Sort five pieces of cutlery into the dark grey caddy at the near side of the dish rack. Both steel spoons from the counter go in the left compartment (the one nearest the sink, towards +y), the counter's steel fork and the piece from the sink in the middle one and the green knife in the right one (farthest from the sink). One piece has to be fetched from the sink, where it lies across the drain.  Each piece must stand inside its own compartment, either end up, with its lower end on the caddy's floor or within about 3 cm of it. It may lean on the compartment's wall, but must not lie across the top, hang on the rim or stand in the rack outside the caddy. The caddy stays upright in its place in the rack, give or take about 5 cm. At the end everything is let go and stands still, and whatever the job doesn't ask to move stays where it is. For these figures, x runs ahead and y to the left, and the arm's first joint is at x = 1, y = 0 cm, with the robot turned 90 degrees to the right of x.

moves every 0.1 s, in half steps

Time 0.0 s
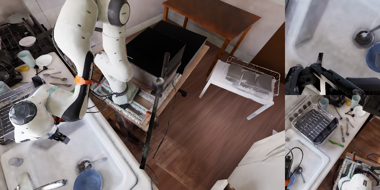C557 R393674306476597509589526463087e462564398

R508514497499484497473
R515530496500470496473
R527554493499446493475
R536574492498428490486
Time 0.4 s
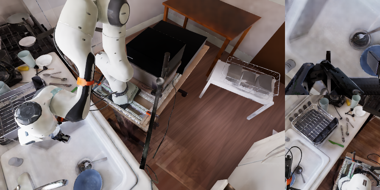C557 R395678305476597506595524478062e461564397

R545588494499412487500
R549596494500404485500
R550596492502402486500
R549594489504404486500
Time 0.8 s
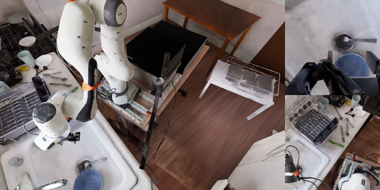C557 R402692304482598497595518525060e458565394

R547594488504404486500
R546592486506406487500
R546594486507406490500
R544596485506406492500
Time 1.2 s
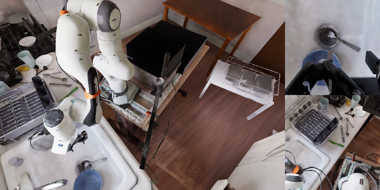C557 R410706302490599495573511567060e453566386

R544600485508406493500
R542604486510408493500
R540610485511410496500
R540612481510412498500
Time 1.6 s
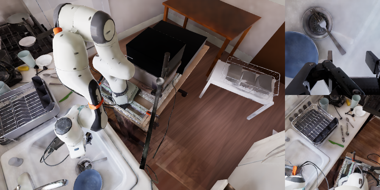C557 R417721301495600497535504594060e448570373

R540622474509414500500
R539630472507416503500
R535640470506426505500
R533650471504434506500
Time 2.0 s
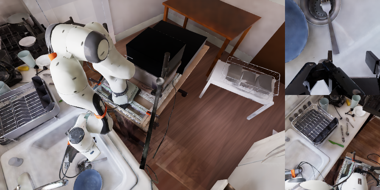C557 R425739299495600499496501600060e443578357

R522640475501452507500
R513630475501468507500
R500586480499482506500
R493546481498494505500
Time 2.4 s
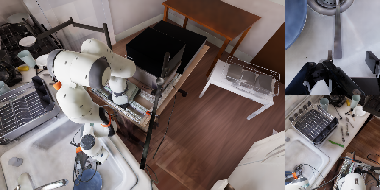C557 R429756298493600500479499598060e444591341

R488514483
R489498486
R492492490
R495492491
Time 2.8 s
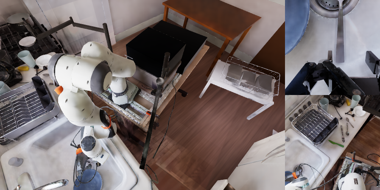C557 R427758297492600499479499598060e445593339

R496494494
R498494495
R499496497
R498496499
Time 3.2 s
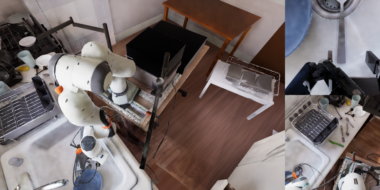C557 R427757296491600498479500598060e445593339

hold
hold
hold
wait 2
R501518494500498500483
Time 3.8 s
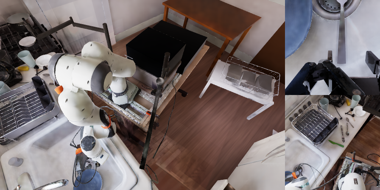C557 R427757296491600498479500598059e445593339

R499540488499498502482
R498562486499498502485
R496584485499498502495
R496580489
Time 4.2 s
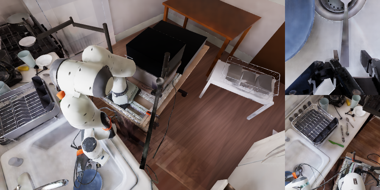C557 R427762295490599497479501598043e446597335

R494568493
R495550496
R495536496
R497524497
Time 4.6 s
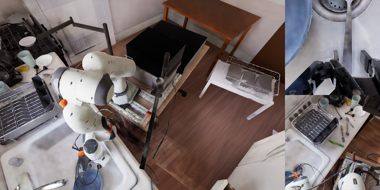C557 R426768294490599497478501598043e446602331

R497518497
R499516497
R499516497
R500516500502500501460
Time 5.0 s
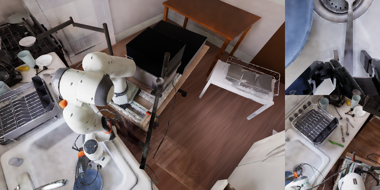C557 R426768294490599497478501598042e446603331

R500516500502500501460
R500512500500500500460
R500506500500500500470
R500506500501500498480
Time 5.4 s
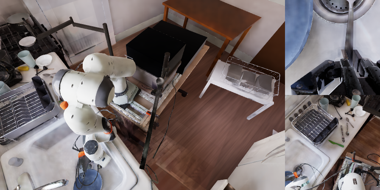C557 R426769294490599497478500598016e446604331

R502504501501500498485
R499474502501502498485
R498444504501502498485
R491394509500510500490
R486346516502516501490
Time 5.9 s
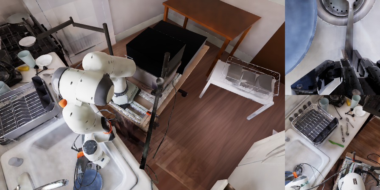C557 R425765292489599497480501598016e446600334

R477312536502532501490
R472296553502544501490
R462304575501560503490
R461318588501570503490
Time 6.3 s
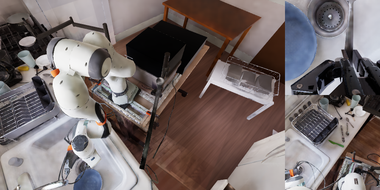C557 R417741295485599499503501600016e446582350

R459340596503576503490
R458356597503578503490
R458370597503580503490
R457378595503582503490
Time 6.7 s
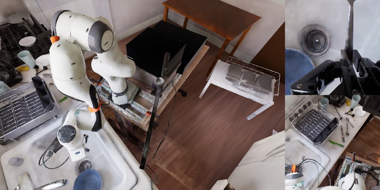C557 R407722305482598507542501591016e448571370

R455386594503582503490
R452390592503582503490
R447396593503582503490
R444398589504582502490
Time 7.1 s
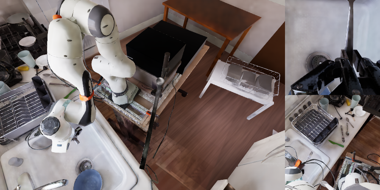C557 R396708317483597517575502566016e449567384

R439400587505582502490
R437402581506582501490
R434404578505580498490
R432408577506580496490
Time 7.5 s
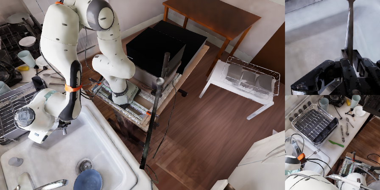C557 R383696329489596526596503529016e449565392

R431410576506578496490
R430412574507578494490
R430414572505578494490
R429416569506578492490
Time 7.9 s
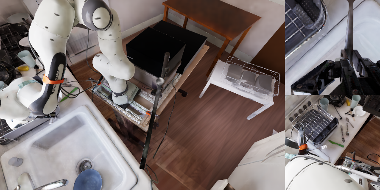C557 R369683342499595532599504489016e447565394

R426422567507576490490
R423426564507576490490
R420428560506576487490
R417428557506576487490
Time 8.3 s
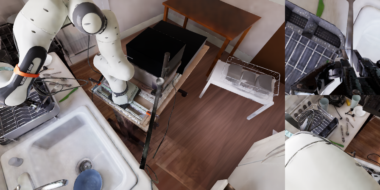C557 R355672354513594532587504452016e442567391

R419430553504574486490
R419432549504572486490
R433442538502560486490
R444450527501550487490
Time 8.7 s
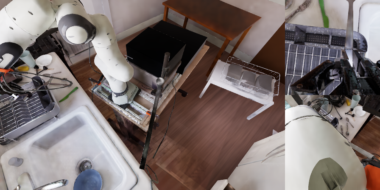C557 R342663364526593527565504424016e434570384

R471468507499530488490
R493482490498516490490
R508490482496506489490
R518490480495502491490
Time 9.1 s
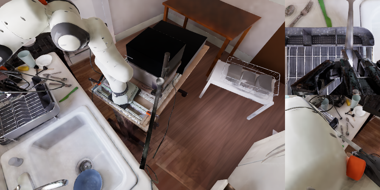C557 R337661366530592527558505419016e429572381

R519488482493502490490
R521488483493502492490
R521488483493502492490
R517490488494500495490
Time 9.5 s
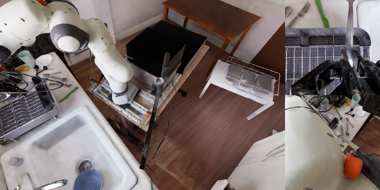C557 R338660365532591525557503418016e429573380

R512492492495500496490
R508496497
R504498500
hold
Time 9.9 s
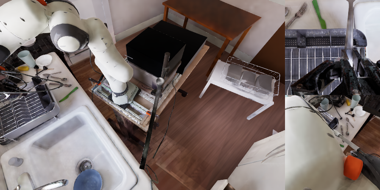C557 R340660364533591524557501418016e429573380

hold
hold
hold
hold
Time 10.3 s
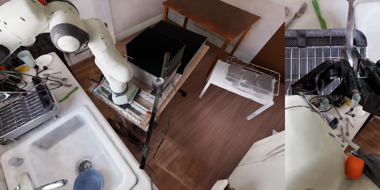C557 R339660364533591524557501418016e429572380

hold
hold
hold
hold
R500492511493512510490
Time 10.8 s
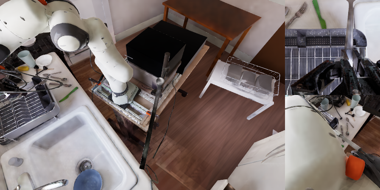C557 R339659364533591524557500418016e430572381

R495482520486524520490
R488464536479546541490
R488450547473562556490
R492438558472574566490
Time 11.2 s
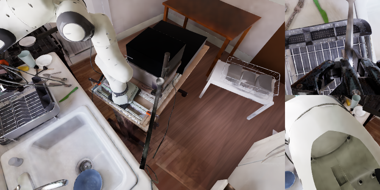C557 R335654369519598510539502408016e437568391

R498434563476578573490
R503438561483578576490
R506442555490576577490
R505448548499576576490
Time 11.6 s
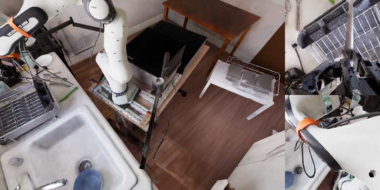C557 R332643381483599504499503400016e457565411

R500450548505574577490
R494454552513574574490
R488456556518574572490
R484460559526574569490
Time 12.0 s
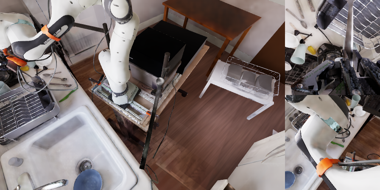C557 R331634389453585525459504409016e473567414

R479464561533574568490
R476478557538570561490
R476492559541568556490
R475522546534556542490
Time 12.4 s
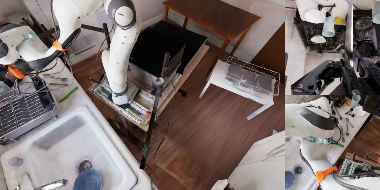C557 R331629399446561558428503430016e474566405

R471546535528542530490
R471574520518526519490
R471590511510514511490
R477598503506506507490
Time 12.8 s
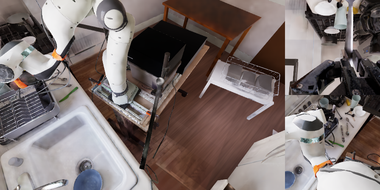C557 R330640402450550571419502442016e465565399

R483600499503500503490
R489604491
R491606485
R493608481
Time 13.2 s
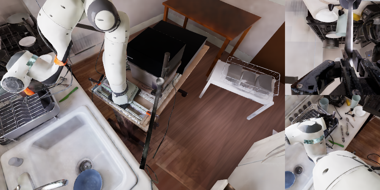C557 R330654402451549572418503443016e458564397

R494608480
R493592481
R492576483
R491552487
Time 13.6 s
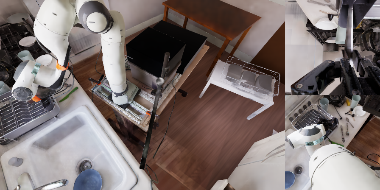C557 R331666400451549572418503443016e451565394

R490534489
R489522491
R489514491
R489512491497496503525
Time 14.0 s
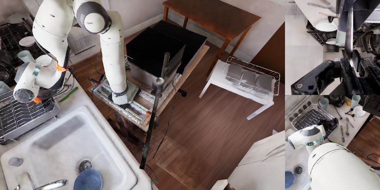C557 R331668400451549572418503443016e450565394

R489512491497496503525
R489512491499496502525
R490512493499496502516
R493512497500498500507
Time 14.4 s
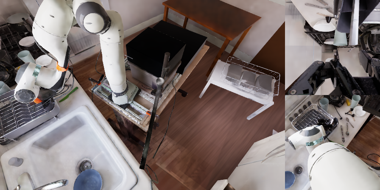C557 R330669399450549571419502442041e449565394

R495508498
R496502500
R496498500
R496496500
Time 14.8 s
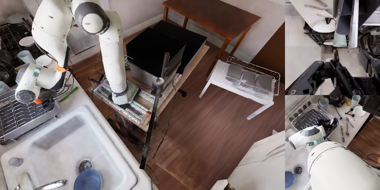C557 R330670399450549571419502442041e448565394

R496496500
hold
hold
hold
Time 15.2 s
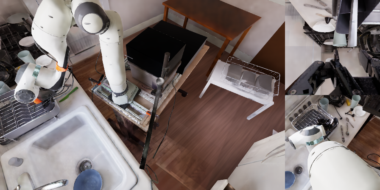C557 R329669399450549571419501442041e448565394

hold
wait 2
R513478486
R523456473
R534434467498506499500
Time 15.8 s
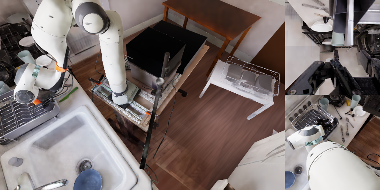C557 R329667397449549571419500441041e449565394

R547414469498514499500
R541422501496526498500
R532440532496536498500
R514470576495552498519
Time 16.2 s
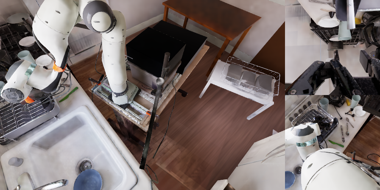C557 R333657396457549575413497451042e453565394

R497494608491566496519
R480518631488576497517
R466538638487582499507
R461556631487584501500
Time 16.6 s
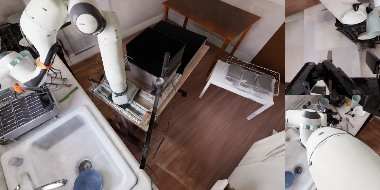C557 R331657417484553583401496484060e442567394

R456568621488584503500
R455578605487582505500
R454584593486582507500
R454596578485582509500
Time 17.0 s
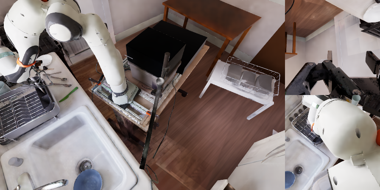C557 R325667436515559579403493524060e421574394

R452604568484582510500
R451610555478582514500
R450614543473582516500
R446610533466582522500
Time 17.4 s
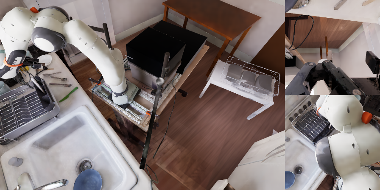C557 R319683446538569562420490560060e402588398

R445604525461580528500
R442600518459576532500
R442598511458570534500
R444592503465558530500
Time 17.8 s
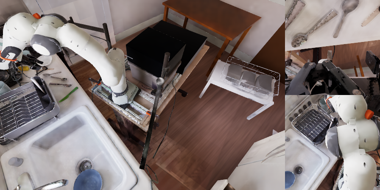C557 R311699452543584533448493585060e392600406

R450588495471546524500
R465560484481528513500
R477534474487514505500
R484514468490508502500
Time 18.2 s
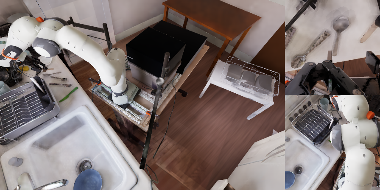C557 R307708455541589523459496591060e389606411

R489502466492508503500e496506494
R495498472492508503500e498500495
R500498476493508501500
R503498484494506499500
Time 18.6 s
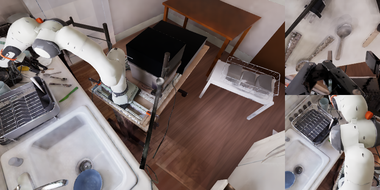C557 R306708452540590520461497592060e388607410

R506498492
R506500496
hold
hold
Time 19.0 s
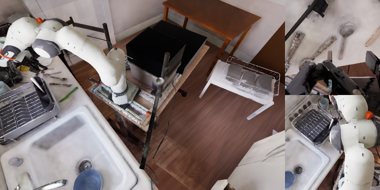C557 R306708451540590518462499593060e388607411

hold
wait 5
R494524499499502502495
R488548497497506503495
R484570497497506503495
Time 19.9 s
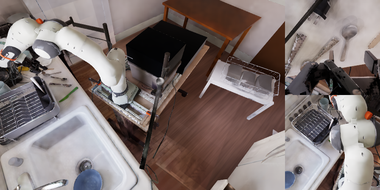C557 R307711450541590516463500593055e387609411

R480586500496506505500
R482572505498504504500
R486552507e486532498
R486528507e490518493
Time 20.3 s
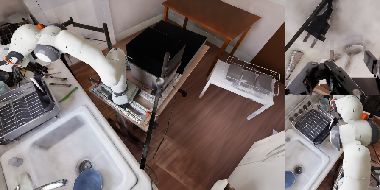C557 R306721450542590514466501594055e385614411

R484512506
R485502504500498504500
R486500502500496504500
R489502504
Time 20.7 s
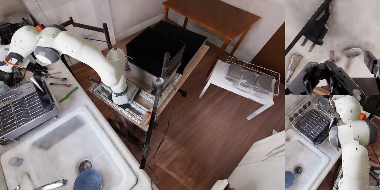C557 R305721450542590514466501594055e384616410

R491504505
R494504504498496504460
R497504503499498502460
R499502502499498502460
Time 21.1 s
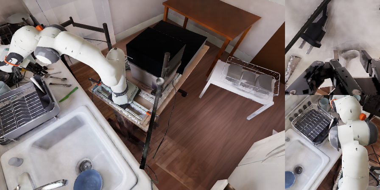C557 R304722450540590515466500594037e384616410

R502500501500498500460
R503500499500498500468
R503500499500500500470
R503476497500500500470e504484482
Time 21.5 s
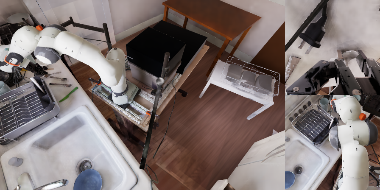C557 R304722450540590515465500594030e384615410

R506452496499500502470e510470478
R510426493501498503490
R516406485500496504490
R521424483
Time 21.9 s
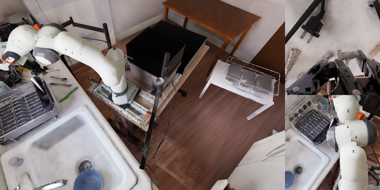C557 R302714451537591517464498593030e385612407

R525448483
R527474488
R526490492
R522496495
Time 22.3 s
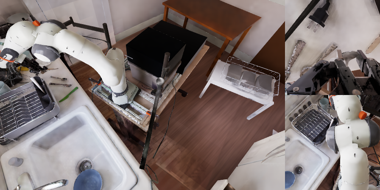C557 R304710450537592516463499593030e387608406

R518494495
R511490494
R506488496
R503492499
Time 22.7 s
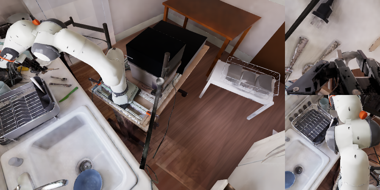C557 R306709449538591515464500593030e388606406

R500496500
hold
R498504504
R498504504
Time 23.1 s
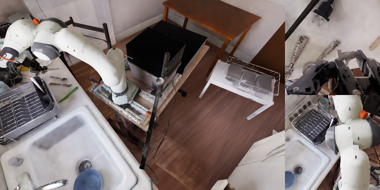C557 R306709449537592515464500593030e389605406

R498502504
R497502503
R497502503
R497502503
R497502503
R497502503
R509478489502492505490
R523456473502484510490
R549416445499472517490
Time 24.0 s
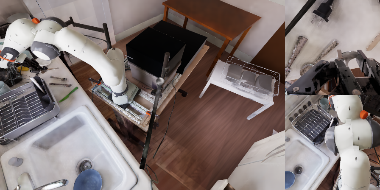C557 R305707448534592519459496591030e391601404

R576380420496464523490
R598356399491458529490
R616346388486454531490
R626356381479454532490
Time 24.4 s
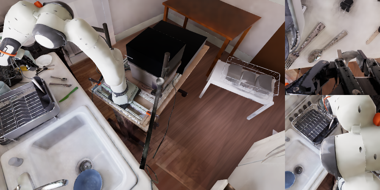C557 R311688436516596522442491581030e410581400

R628368378474454532490
R619384376470454533490
R611392377466454533490
R602402371459456532490
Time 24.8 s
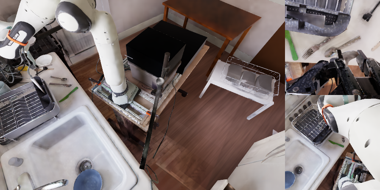C557 R325670418497599511425490566030e440567401

R594406365453458531490
R586410363449458530490
R580410361446460528490
R576414361445460525490
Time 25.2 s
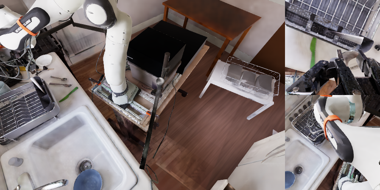C557 R336656398483597485413493550030e462565405

R571418361442462522490
R570426358439462519490
R571430357437460513490e569524571
R570446358439462510490e545522571
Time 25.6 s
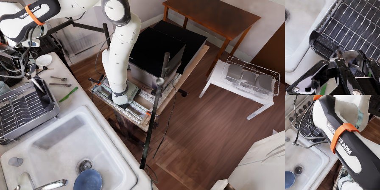C557 R344646377480587455406495533030e474567412

R566458363438464507490
R555490387446470504490
R547516409455476502490
R530550443470486499490
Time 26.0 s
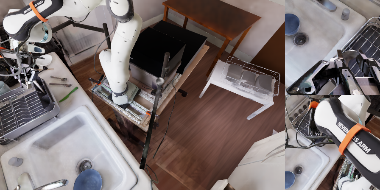C557 R352646360487573433402499518030e475569419

R516570464478492499490
R503584484487498501490
R495592496494502499490
R489594504
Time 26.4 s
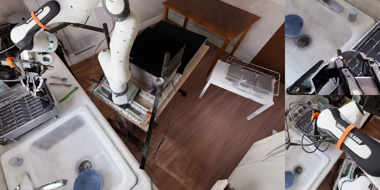C557 R355659358490570430401500514030e471568420

R489594506
R488592508496504500490
R489594510496504500490
R487578509
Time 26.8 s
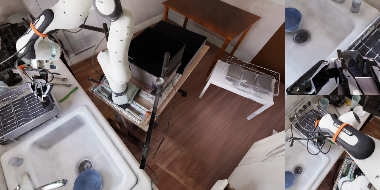C557 R356674359490570429401500514030e463567418

R487562509
R484536506
R484518502
R483504499
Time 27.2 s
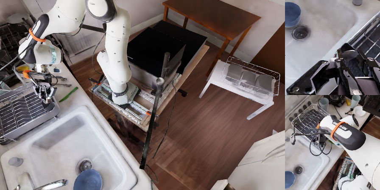C557 R356681360490570430401500514030e458566415

R483496499496504500490
R483492499496504500523
R483492499496506500523
R483492499496506500523
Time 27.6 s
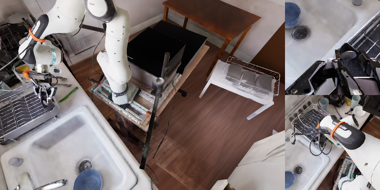C557 R356681360490570429401501515042e458566415

R485492500496504500516
R487494501497502501506
R491498500
hold
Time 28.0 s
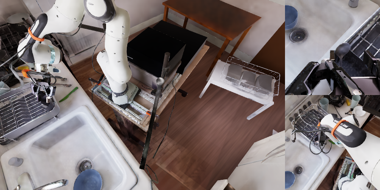C557 R354680360488569428401500517053e457566415

hold
hold
hold
hold
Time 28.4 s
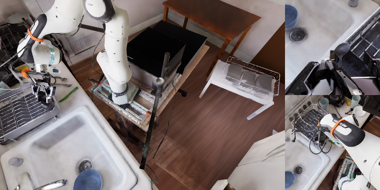C557 R354680360488569429401500516053e457566414

R503498499
R503498499
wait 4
R504476515
R506454531
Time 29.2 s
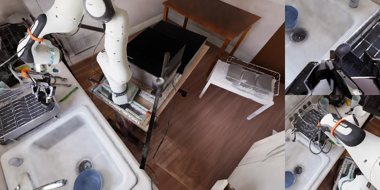C557 R354680361489569428401500516053e458566415

R512434556505504498500
R518422572509506495500
R527444587517514492507
R532474595526520490507
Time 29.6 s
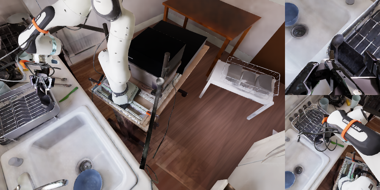C557 R354672372488572432402501518058e466567418

R542520611539528482506
R551558622547532478500
R551584626551536475500
R546596626554538474500
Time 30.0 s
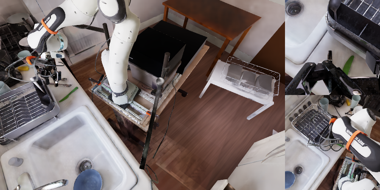C557 R360678390488586450406506532061e472567415

R544606621553538476500
R541612619553538476500
R540618610549536478500
R539622603547534479500
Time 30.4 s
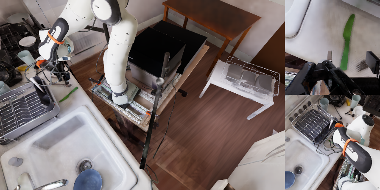C557 R366694407493596473414508550061e468566410

R535612579539528487500
R527600561534522493500
R516564532522514499500
R506534511514508502500
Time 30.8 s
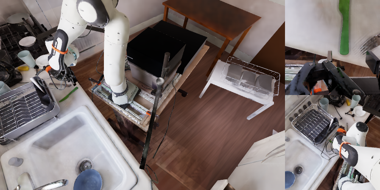C557 R371708416497599486420506559061e458565407

R498510504509504504500
R495498502506502505500
R497496501506502505500
R497496501505502504500
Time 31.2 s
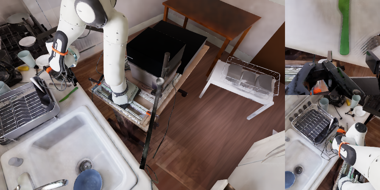C557 R371709416496599487420505560061e456565406

R497496501505502504500
hold
hold
R503496499
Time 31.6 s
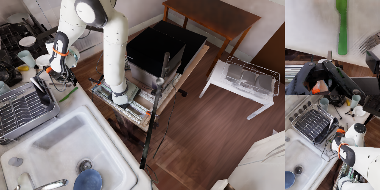C557 R370709416495599489420503561061e456565406

R503496499
R501496498
hold
hold
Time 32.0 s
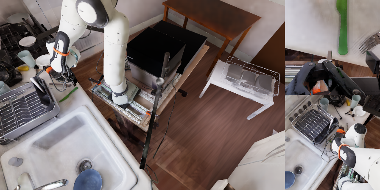C557 R371708416494599489421502561061e457565406

hold
hold
hold
R503526499503502499478
R503550497504504500478
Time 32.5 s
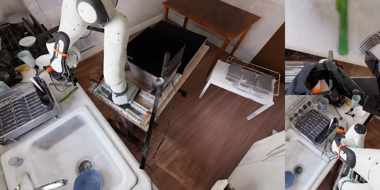C557 R371709416494599490421501561053e456565406

R504572495504504500481
R501588492505504498491
R497576492
R494562499
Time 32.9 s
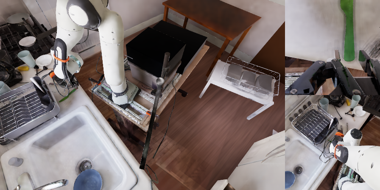C557 R372718414493599492423500564038e448565404

R490542507
R488526508
R485516509
R486510507
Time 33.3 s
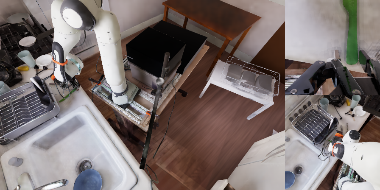C557 R372721414494600492423500564038e442566403

R487508505
R487508505
R487508505500496500462
R489508506500496500462
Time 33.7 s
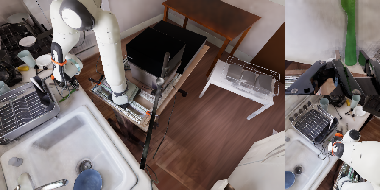C557 R371722414494599492422500563031e441566403

R493506506500496500464
R498504505500498500475
R501502503500500500480
R504502502500500500480
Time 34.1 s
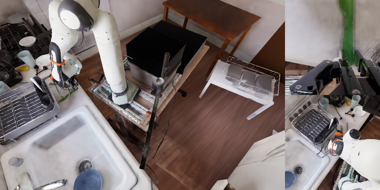C557 R370722415493599492422500562020e440567403

R498486490502498496480
R489468480502498495490
R493450481509494489490
R498434486514492484490
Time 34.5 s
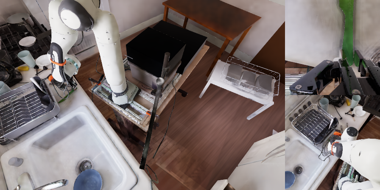C557 R369720413498600495419501558020e441566403

R511424505520488480490
R523422521525486478490
R522438525520492485490
R515456520514498493490
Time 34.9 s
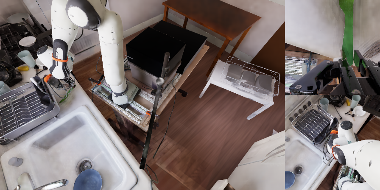C557 R370713414507600504414504551020e447565404

R511470514510502498490
R511480509507504499490
R511482509507504499490
R509482509507504499490
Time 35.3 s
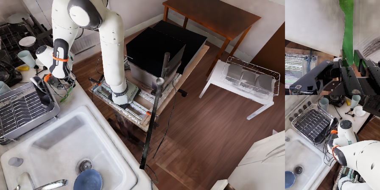C557 R371712415508599506414504551020e449565404

R507482508504504500490
R505486504
R504490502
R503498499
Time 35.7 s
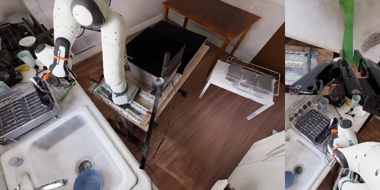C557 R371709416508599507415503553020e452565404

R503502497
R504506495
R503506497
R503504499
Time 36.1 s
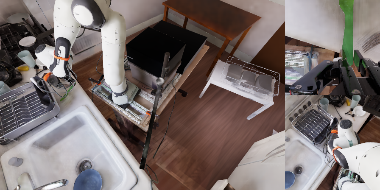C557 R372709416508599507415503553020e452565404

hold
hold
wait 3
R493484506510494493490
R488466512519488487490
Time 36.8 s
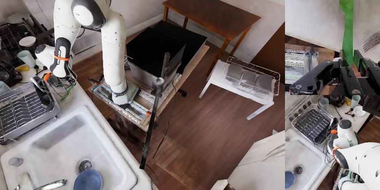C557 R372709416510599509414504551020e452565404

R477432522535478476490
R465404530546470470490
R450378532556466468490
R440366530562462469490
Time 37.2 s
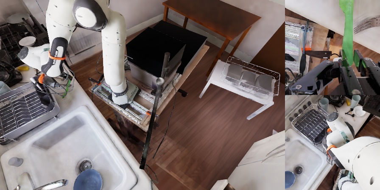C557 R369696421520592534408506538020e452565401

R429360521561464473490
R422362513559466476490
R413366507555468481490
R409368503554470483490
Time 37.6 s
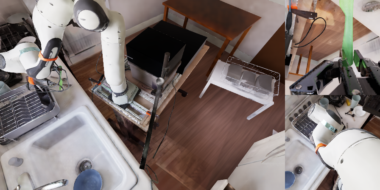C557 R359673424518575564403505522020e450565398

R402370498551472484490
R400370494549472485490
R393374489548472486490
R390374486547472488490
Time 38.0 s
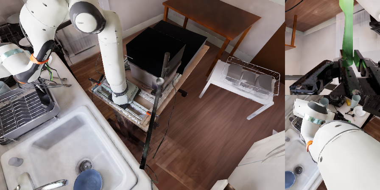C557 R345652425508554584400502509020e445566395

R385384477546472490490
R383392472545474492490
R388420465540478494490
R395446461533482495490
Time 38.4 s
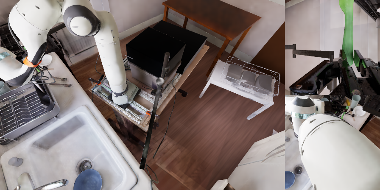C557 R330635422495534594400499495020e439567392

R414492461522486495490
R434524461514492493490
R456560467508496493490
R470582469502498495490
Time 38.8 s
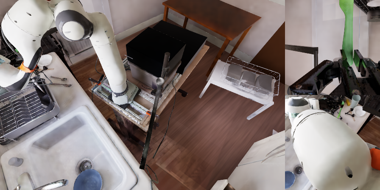C557 R322637419491528596400500490020e431570389

R482598477
R488604483
R492608483
R497612481
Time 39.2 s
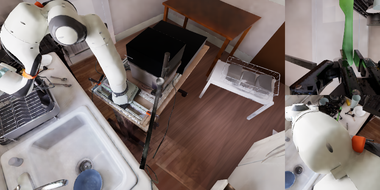C557 R321650417491527596400500490020e425573387

R499610478
R501608474
R503590475
R503574479
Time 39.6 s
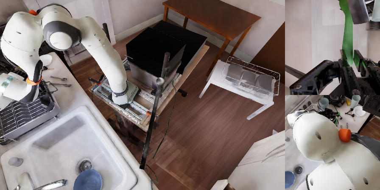C557 R321663415490527596401500490020e419576384

R501552483
R501536487
R500524491
R500518491
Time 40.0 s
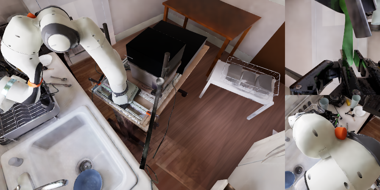C557 R321667414490526596401500490020e417578383

R500518491497500497525
R500518491497500497525
R500516491498502495525
R501514494497502497516
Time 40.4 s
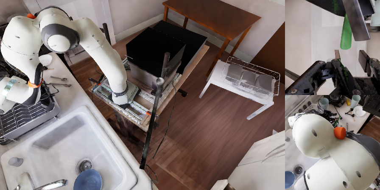C557 R321668413490527596401501489042e417578383

R500510496499502497507
R499504497
hold
hold
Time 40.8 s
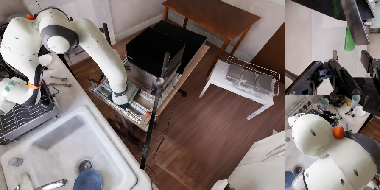C557 R321669413491527596401501490045e416578383

hold
hold
hold
hold
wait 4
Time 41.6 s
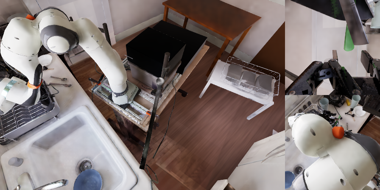C557 R321669413491528596401502490045e416578382

R505480480
R506464459498500499500
R513448438496494498500
R520436426492490499500
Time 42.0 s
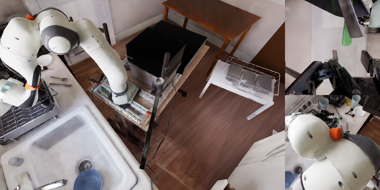C557 R321666407490528595401503489045e418578382

R537448447482478496500
R551464470474468495500
R570494505462450487516
R590516530453436483516
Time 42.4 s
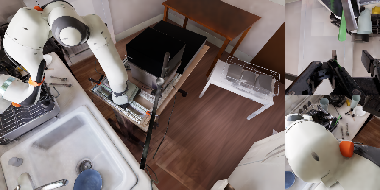C557 R324663400477542588404505472052e431571386

R601536552449426477513
R608546566449422473500
R605560569455422469500
R599570562458424466500
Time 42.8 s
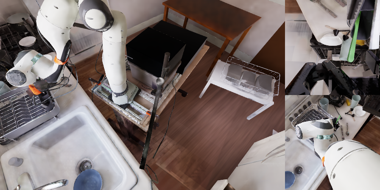C557 R334671409459568561421507439060e455565400

R584582551464426462500
R573590542467428461500
R554600535472430459500
R543610530476434456500
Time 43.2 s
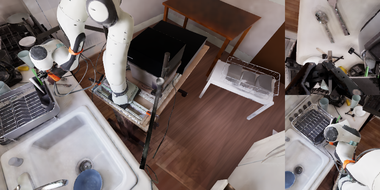C557 R343684418459585533450509414060e462565408

R528620526482440457500
R515630520487442457500
R502624514491454465500
R492612512496464474500
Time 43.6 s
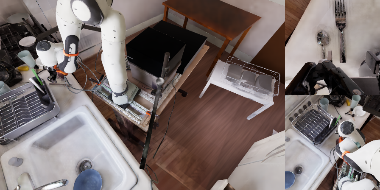C557 R346701422472595515476508403060e450566409

R487574509502478486500
R487542505504488495500
R490518502504494500500
R496504500
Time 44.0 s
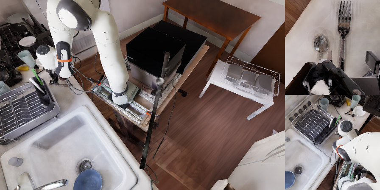C557 R345708423475596515483511402060e439567404

hold
hold
R503500497
R504500495
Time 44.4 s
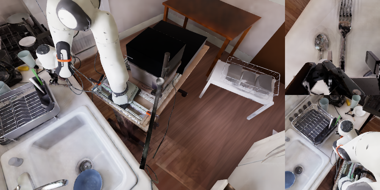C557 R344708424475596515483511402060e439567404

R504502495
R506502496
R506502496
R505502498
hold
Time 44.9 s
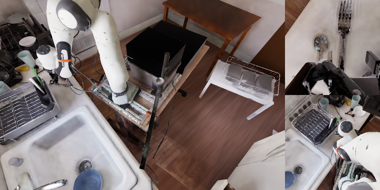C557 R345708423474596515484511402060e439567404

hold
hold
hold
R499520506498502499475
R501542513499500497475
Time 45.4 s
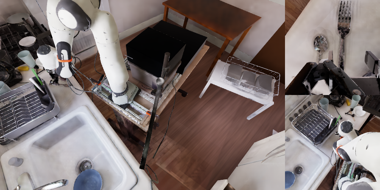C557 R345709423474596514483510402053e438567404

R498564519500498496477
R493582521502496495487
R489574519504498495500
R486562516
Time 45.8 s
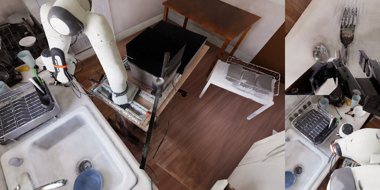C557 R345717425475596513484509402035e430570400

R483542512
R482528510
R485516509
R488510508
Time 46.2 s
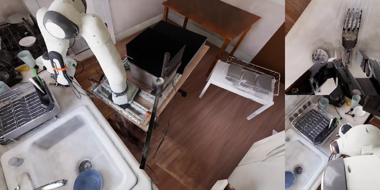C557 R345721426476596514484511402035e425572399

R489508506
R489508504
R489508504501498498465
R492508503501498498465
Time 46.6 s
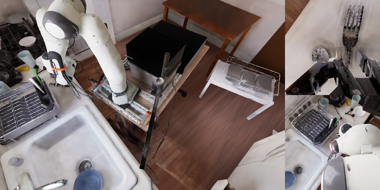C557 R344721426476596514484511402027e424572399

R496508505501500498468
R499504502500500500478
R500502500500500500488
R503500499500500500492
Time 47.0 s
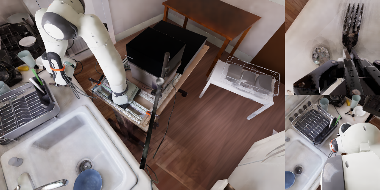C557 R343721426476596514485511402008e423573398

R503476499499500497493
R504452500499500497493
R507422499501498494493
R513398495500498491493
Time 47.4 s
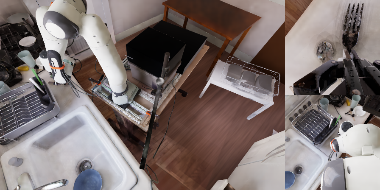C557 R342717428478596516487513402008e426571399

R517416488498502495493
R517442486495504496493
R519470487496504498493
R518488489
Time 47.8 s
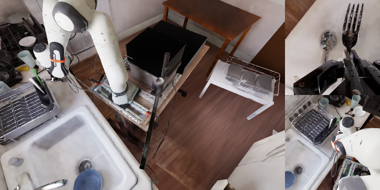C557 R342709428479597515487513402008e436568402

R518494489
R518494490
R516494490
R513492491
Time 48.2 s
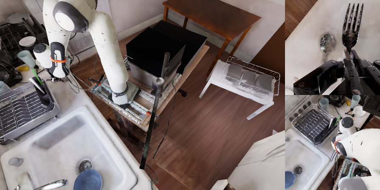C557 R344709427480597516487513402008e436568402

R510492493
R506494496
R503496499
hold
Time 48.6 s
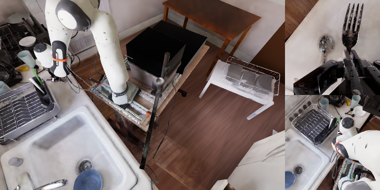C557 R345708426480597515486512402008e439567404

hold
hold
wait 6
R509480500501496487492
R520460500500494476493
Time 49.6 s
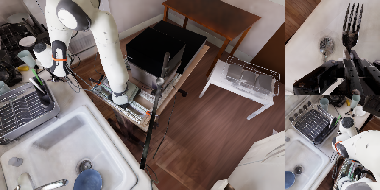C557 R346708426484597515486513402008e440567404

R533418495501488459493
R541382492501482450493
R546356481500476441493
R548344471498474436493
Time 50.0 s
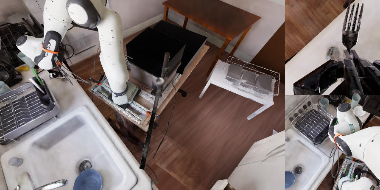C557 R354693427511598519497519402008e447566407

R538346454498470436493
R526356442500468436493
R507366426501464439493
R494376416503462440493
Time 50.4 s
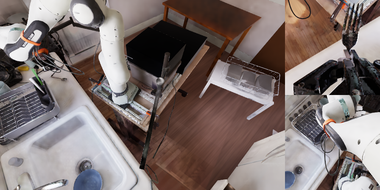C557 R361670420537589525518520404008e447566405

R475386405505460441493
R462394399506460439493
R445406389506458439493
R434416384506458439493
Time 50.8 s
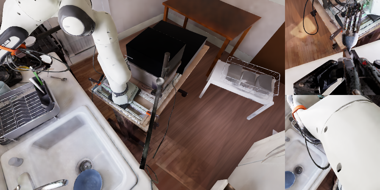C557 R359651407554574540542517411008e435569393

R424436382507458442493
R420452381508460444493
R426488401505466454493
R432516421506472463493
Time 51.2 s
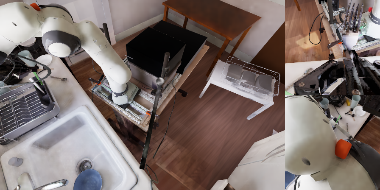C557 R352643391562557554561509421008e419578378

R449552453503482475493
R461574474499488482493
R476590489497494488493
R485600495493496492493
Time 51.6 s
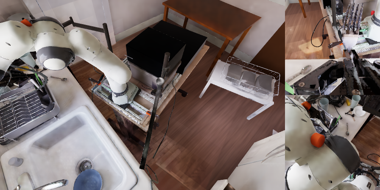C557 R348652388563549560566508425008e412586371

R486610492490498498493
R492618488488500497493
R496620480489500500493
R498620475491502500493
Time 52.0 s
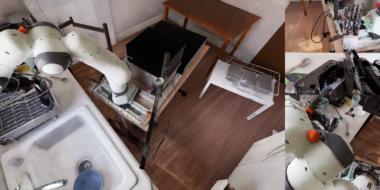C557 R346666388563549561567506426008e408590369

R501604474491502500493
R503586475491502500493
R503562479491504500493
R501544483490504502493
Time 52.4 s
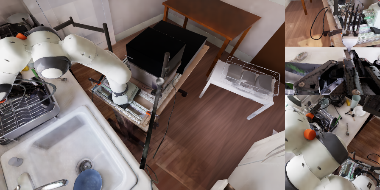C557 R346675387563548561567506426008e406593367

R501534483490504502493
R502528486490504502493
R503528484490504502533
R503528484490504502533
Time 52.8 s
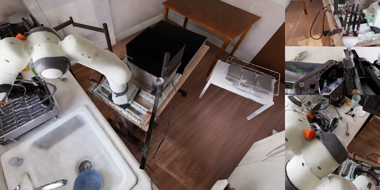C557 R345676386563549561567506426013e406593367

R503528484490504502532
R503522488491502500522
R503514493494502499512
R503508497
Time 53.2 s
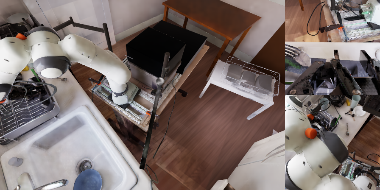C557 R346679385563551558566503425041e405593368

hold
hold
hold
hold
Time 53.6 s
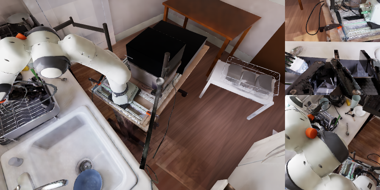C557 R346679385563551558566503425040e405593368

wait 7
R487478490
R475458478
R463436470498502504500
R456422467495504506500
R465438486489510515500
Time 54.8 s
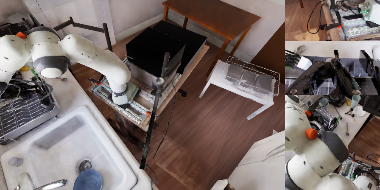C557 R342672381561555557565505424040e406592368

R479458508484516521500
R501482542478526534520
R516502566473532545520
R537522583473536551518
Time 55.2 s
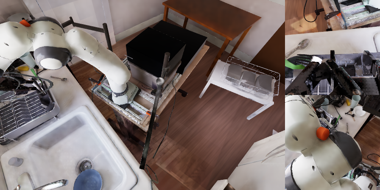C557 R338669387556571544555508417056e411585375

R554532590471536555508
R564546591472538558500
R567556590472538558500
R561566589474540558500
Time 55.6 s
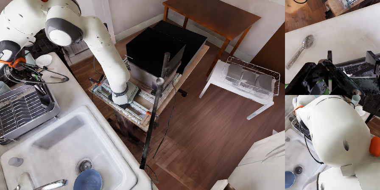C557 R342676403538589525535511407061e427572390

R554572590476542559500
R541578589480542559500
R532582589483542558500
R521584590488542556500
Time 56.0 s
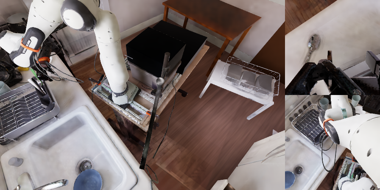C557 R346689417512599508509507401061e442566403

R513584593493540554500
R504582594497540551500
R497582595498538548500
R492574580498530539500
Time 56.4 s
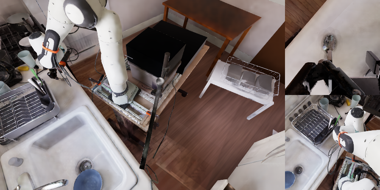C557 R346701430485599503484501401061e445566407

R488570571500524529500
R486548551505508513500
R484530535510498502500
R482514520510492498500
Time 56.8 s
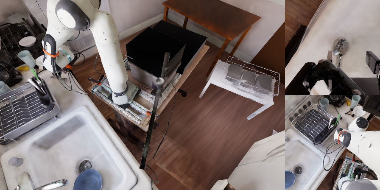C557 R347709436478597504474498403061e439567405

R481502513507492499500
R481498513506492501500
R482498516506492501500
R483498514504492500500
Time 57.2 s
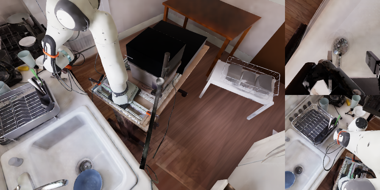C557 R346709436477597505475499403061e438567404

R485500513505494498500
R489502510503496497500
R495504506
R500502504
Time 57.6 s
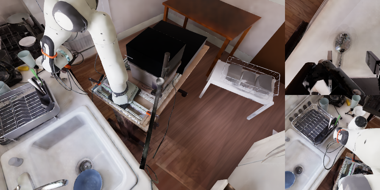C557 R344709437477597507477501403061e436568403

hold
R504500500
R503498497
R503498497
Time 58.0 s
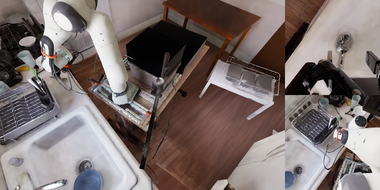C557 R345709438478597507478502403061e435568403

R502498496
R502496496
R501496498
R501496498
R501496498
R497520503498504504500
R494544508499510506500
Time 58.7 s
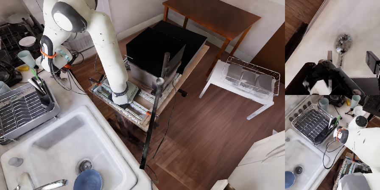C557 R345709437477597505476499403061e434568402

R488568512501512507500
R485586524506510505500
R486580527509506500500
R487566525511502496500
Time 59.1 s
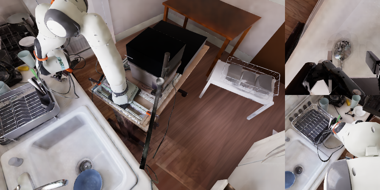C557 R343718437474597504472497404061e425572400

R489546524508500497500
R490530517507500499500
R495518515506502501500
R498512514506502501500
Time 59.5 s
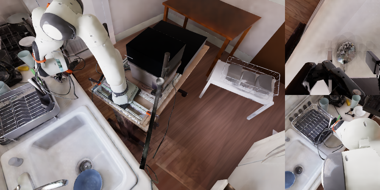C557 R342721438475597505473498404061e421574399

R501512513506502501500
R501512513
R502512510504502500460
R503510508503500499460
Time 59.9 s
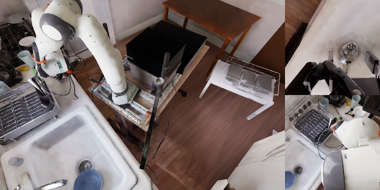C557 R342722439475597507472500404053e420575399

R500506504503500499460
R498502504502500501460
R497498501500500500463
R499498497500500500468
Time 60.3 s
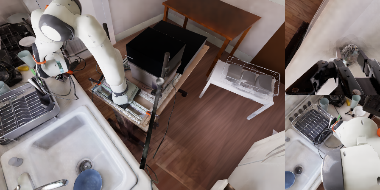C557 R342722439475597508472501404033e419575399

R502470496498500499468
R504444495499498497468
R508424486499498493490
R518414471496498489490
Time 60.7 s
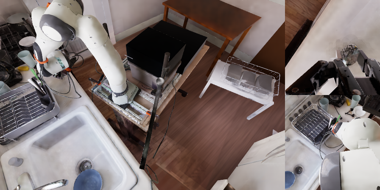C557 R340716442477597511475505403033e422573398

R529436460493500490490
R534460458491502491490
R535484465492504494490
R531494475494504495490
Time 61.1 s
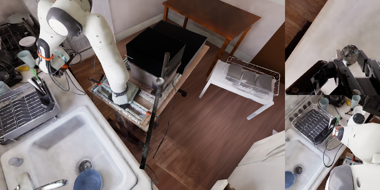C557 R341710440479597510476505403033e430570399

R525500478493504497490
R522500481493504497490
R519498482495504498490
R519498482495504498490
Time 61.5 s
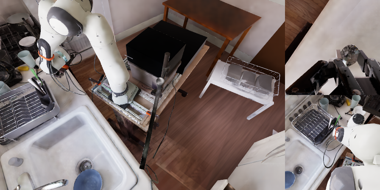C557 R342710439480598510475505403033e431569400

R516496483495502498490
R512496488
R505496494
hold
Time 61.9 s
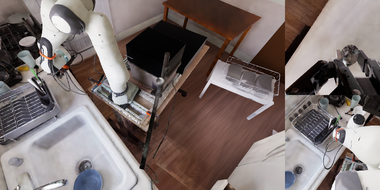C557 R344710437481598508474503403033e433569401

hold
hold
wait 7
R511484490503496488490
R523466478504490477490
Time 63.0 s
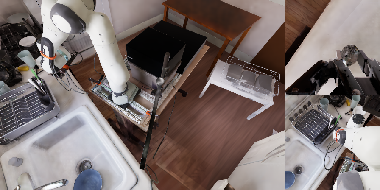C557 R345709437485598509476505403033e435568402

R539432456504484462490
R549402441502480452490
R555374431500480445490
R557358427500478441490
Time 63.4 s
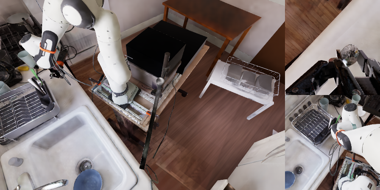C557 R354698429512599511489513401033e443566407

R552354425502476442490
R544356426505474441490
R535362423506472443490
R525366419504468443490
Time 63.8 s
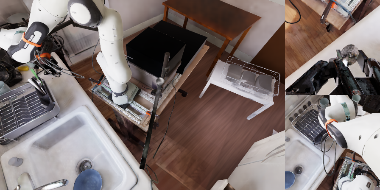C557 R363676418539590518505517402033e445566406

R510370410501468444490
R498374403499466443490
R482380393499464443490
R471386384499464443490
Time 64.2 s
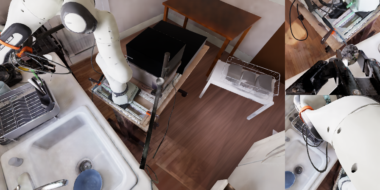C557 R366656406559576529526516405033e438568396

R457396375501462444490
R446404371499462443490
R437426368500462447490
R432446368499464449490
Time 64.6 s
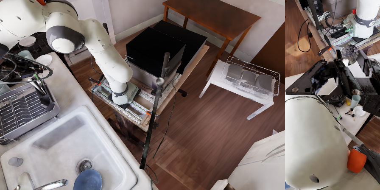C557 R362640389569557544547511412033e424575379

R437488391497470457490
R444520411496476465490
R457558445494484475490
R468578468492492483490
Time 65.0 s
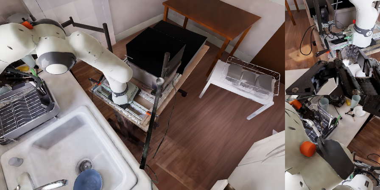C557 R356642377571545554558506419033e413587366

R480592486490498489490
R486602492487500494490
R488610492486500498490
R491614491486500498490
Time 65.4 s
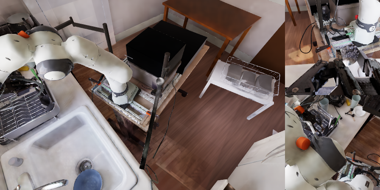C557 R353655378572543555559505419033e409592364

R492614488487502499490
R493614486489502500490
R494598484489502500490
R496582485491504500490
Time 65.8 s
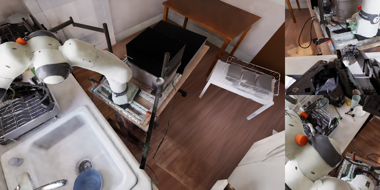C557 R351668378571543555560504420033e406596362

R498558484491504500490
R501540483489504500490
R504528482488504501490
R502524481488504501490
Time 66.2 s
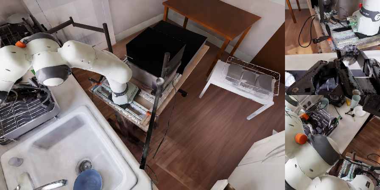C557 R351672378572542556560504420033e405597362

R504522482488504501526
R504522482488504501526
R504522482488504501526
R504516486491504500518
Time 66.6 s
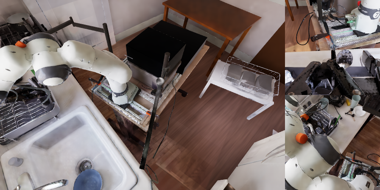C557 R351674377572544554559501419054e405598362

R503510493496502500508
R502504496
hold
hold
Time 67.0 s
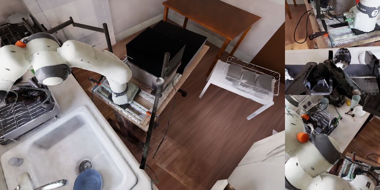C557 R351674376572545552558500419058e405598362

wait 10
R487476490
R474452480
R469422477
R468404479
R474424488501500498523
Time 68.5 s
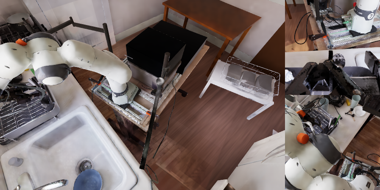C557 R349665373572547551558501418059e405597363

R482450501501498498523
R488474508500498496521
R491488509501496494511
R492490507501496494500
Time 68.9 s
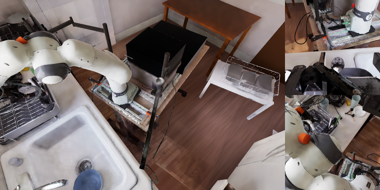C557 R348661372572548550557501418081e404597364

R493492506501496494500
R493492506501496494500
R493492506501496494500
R491492505502496495500
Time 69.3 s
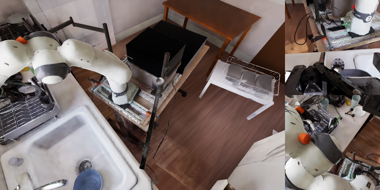C557 R348660373572547551557500418081e404597364

R492496503502496496500
R493502501
R496504500
R497502501
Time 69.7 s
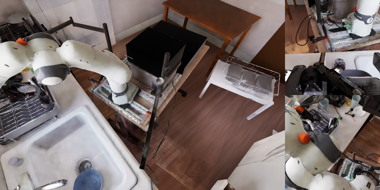C557 R347660373572546552558500419081e403598363

R498500499
hold
hold
hold
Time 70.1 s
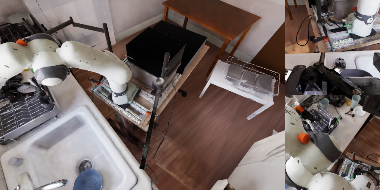C557 R347660373572546552559500419081e403599363

hold
hold
hold
hold
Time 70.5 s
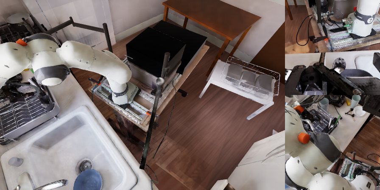C557 R347660373572546552559500419081e403599363

hold
hold
hold
hold
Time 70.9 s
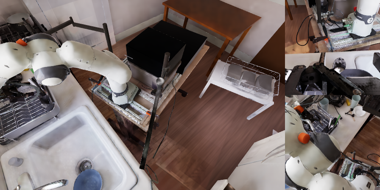C557 R347660373572546552559500419081e403599363

hold
hold
hold
hold
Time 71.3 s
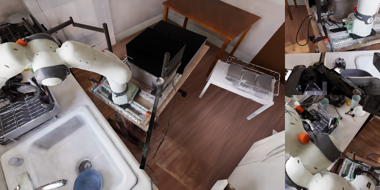C557 R347660373572546552559500419081e403599363

done
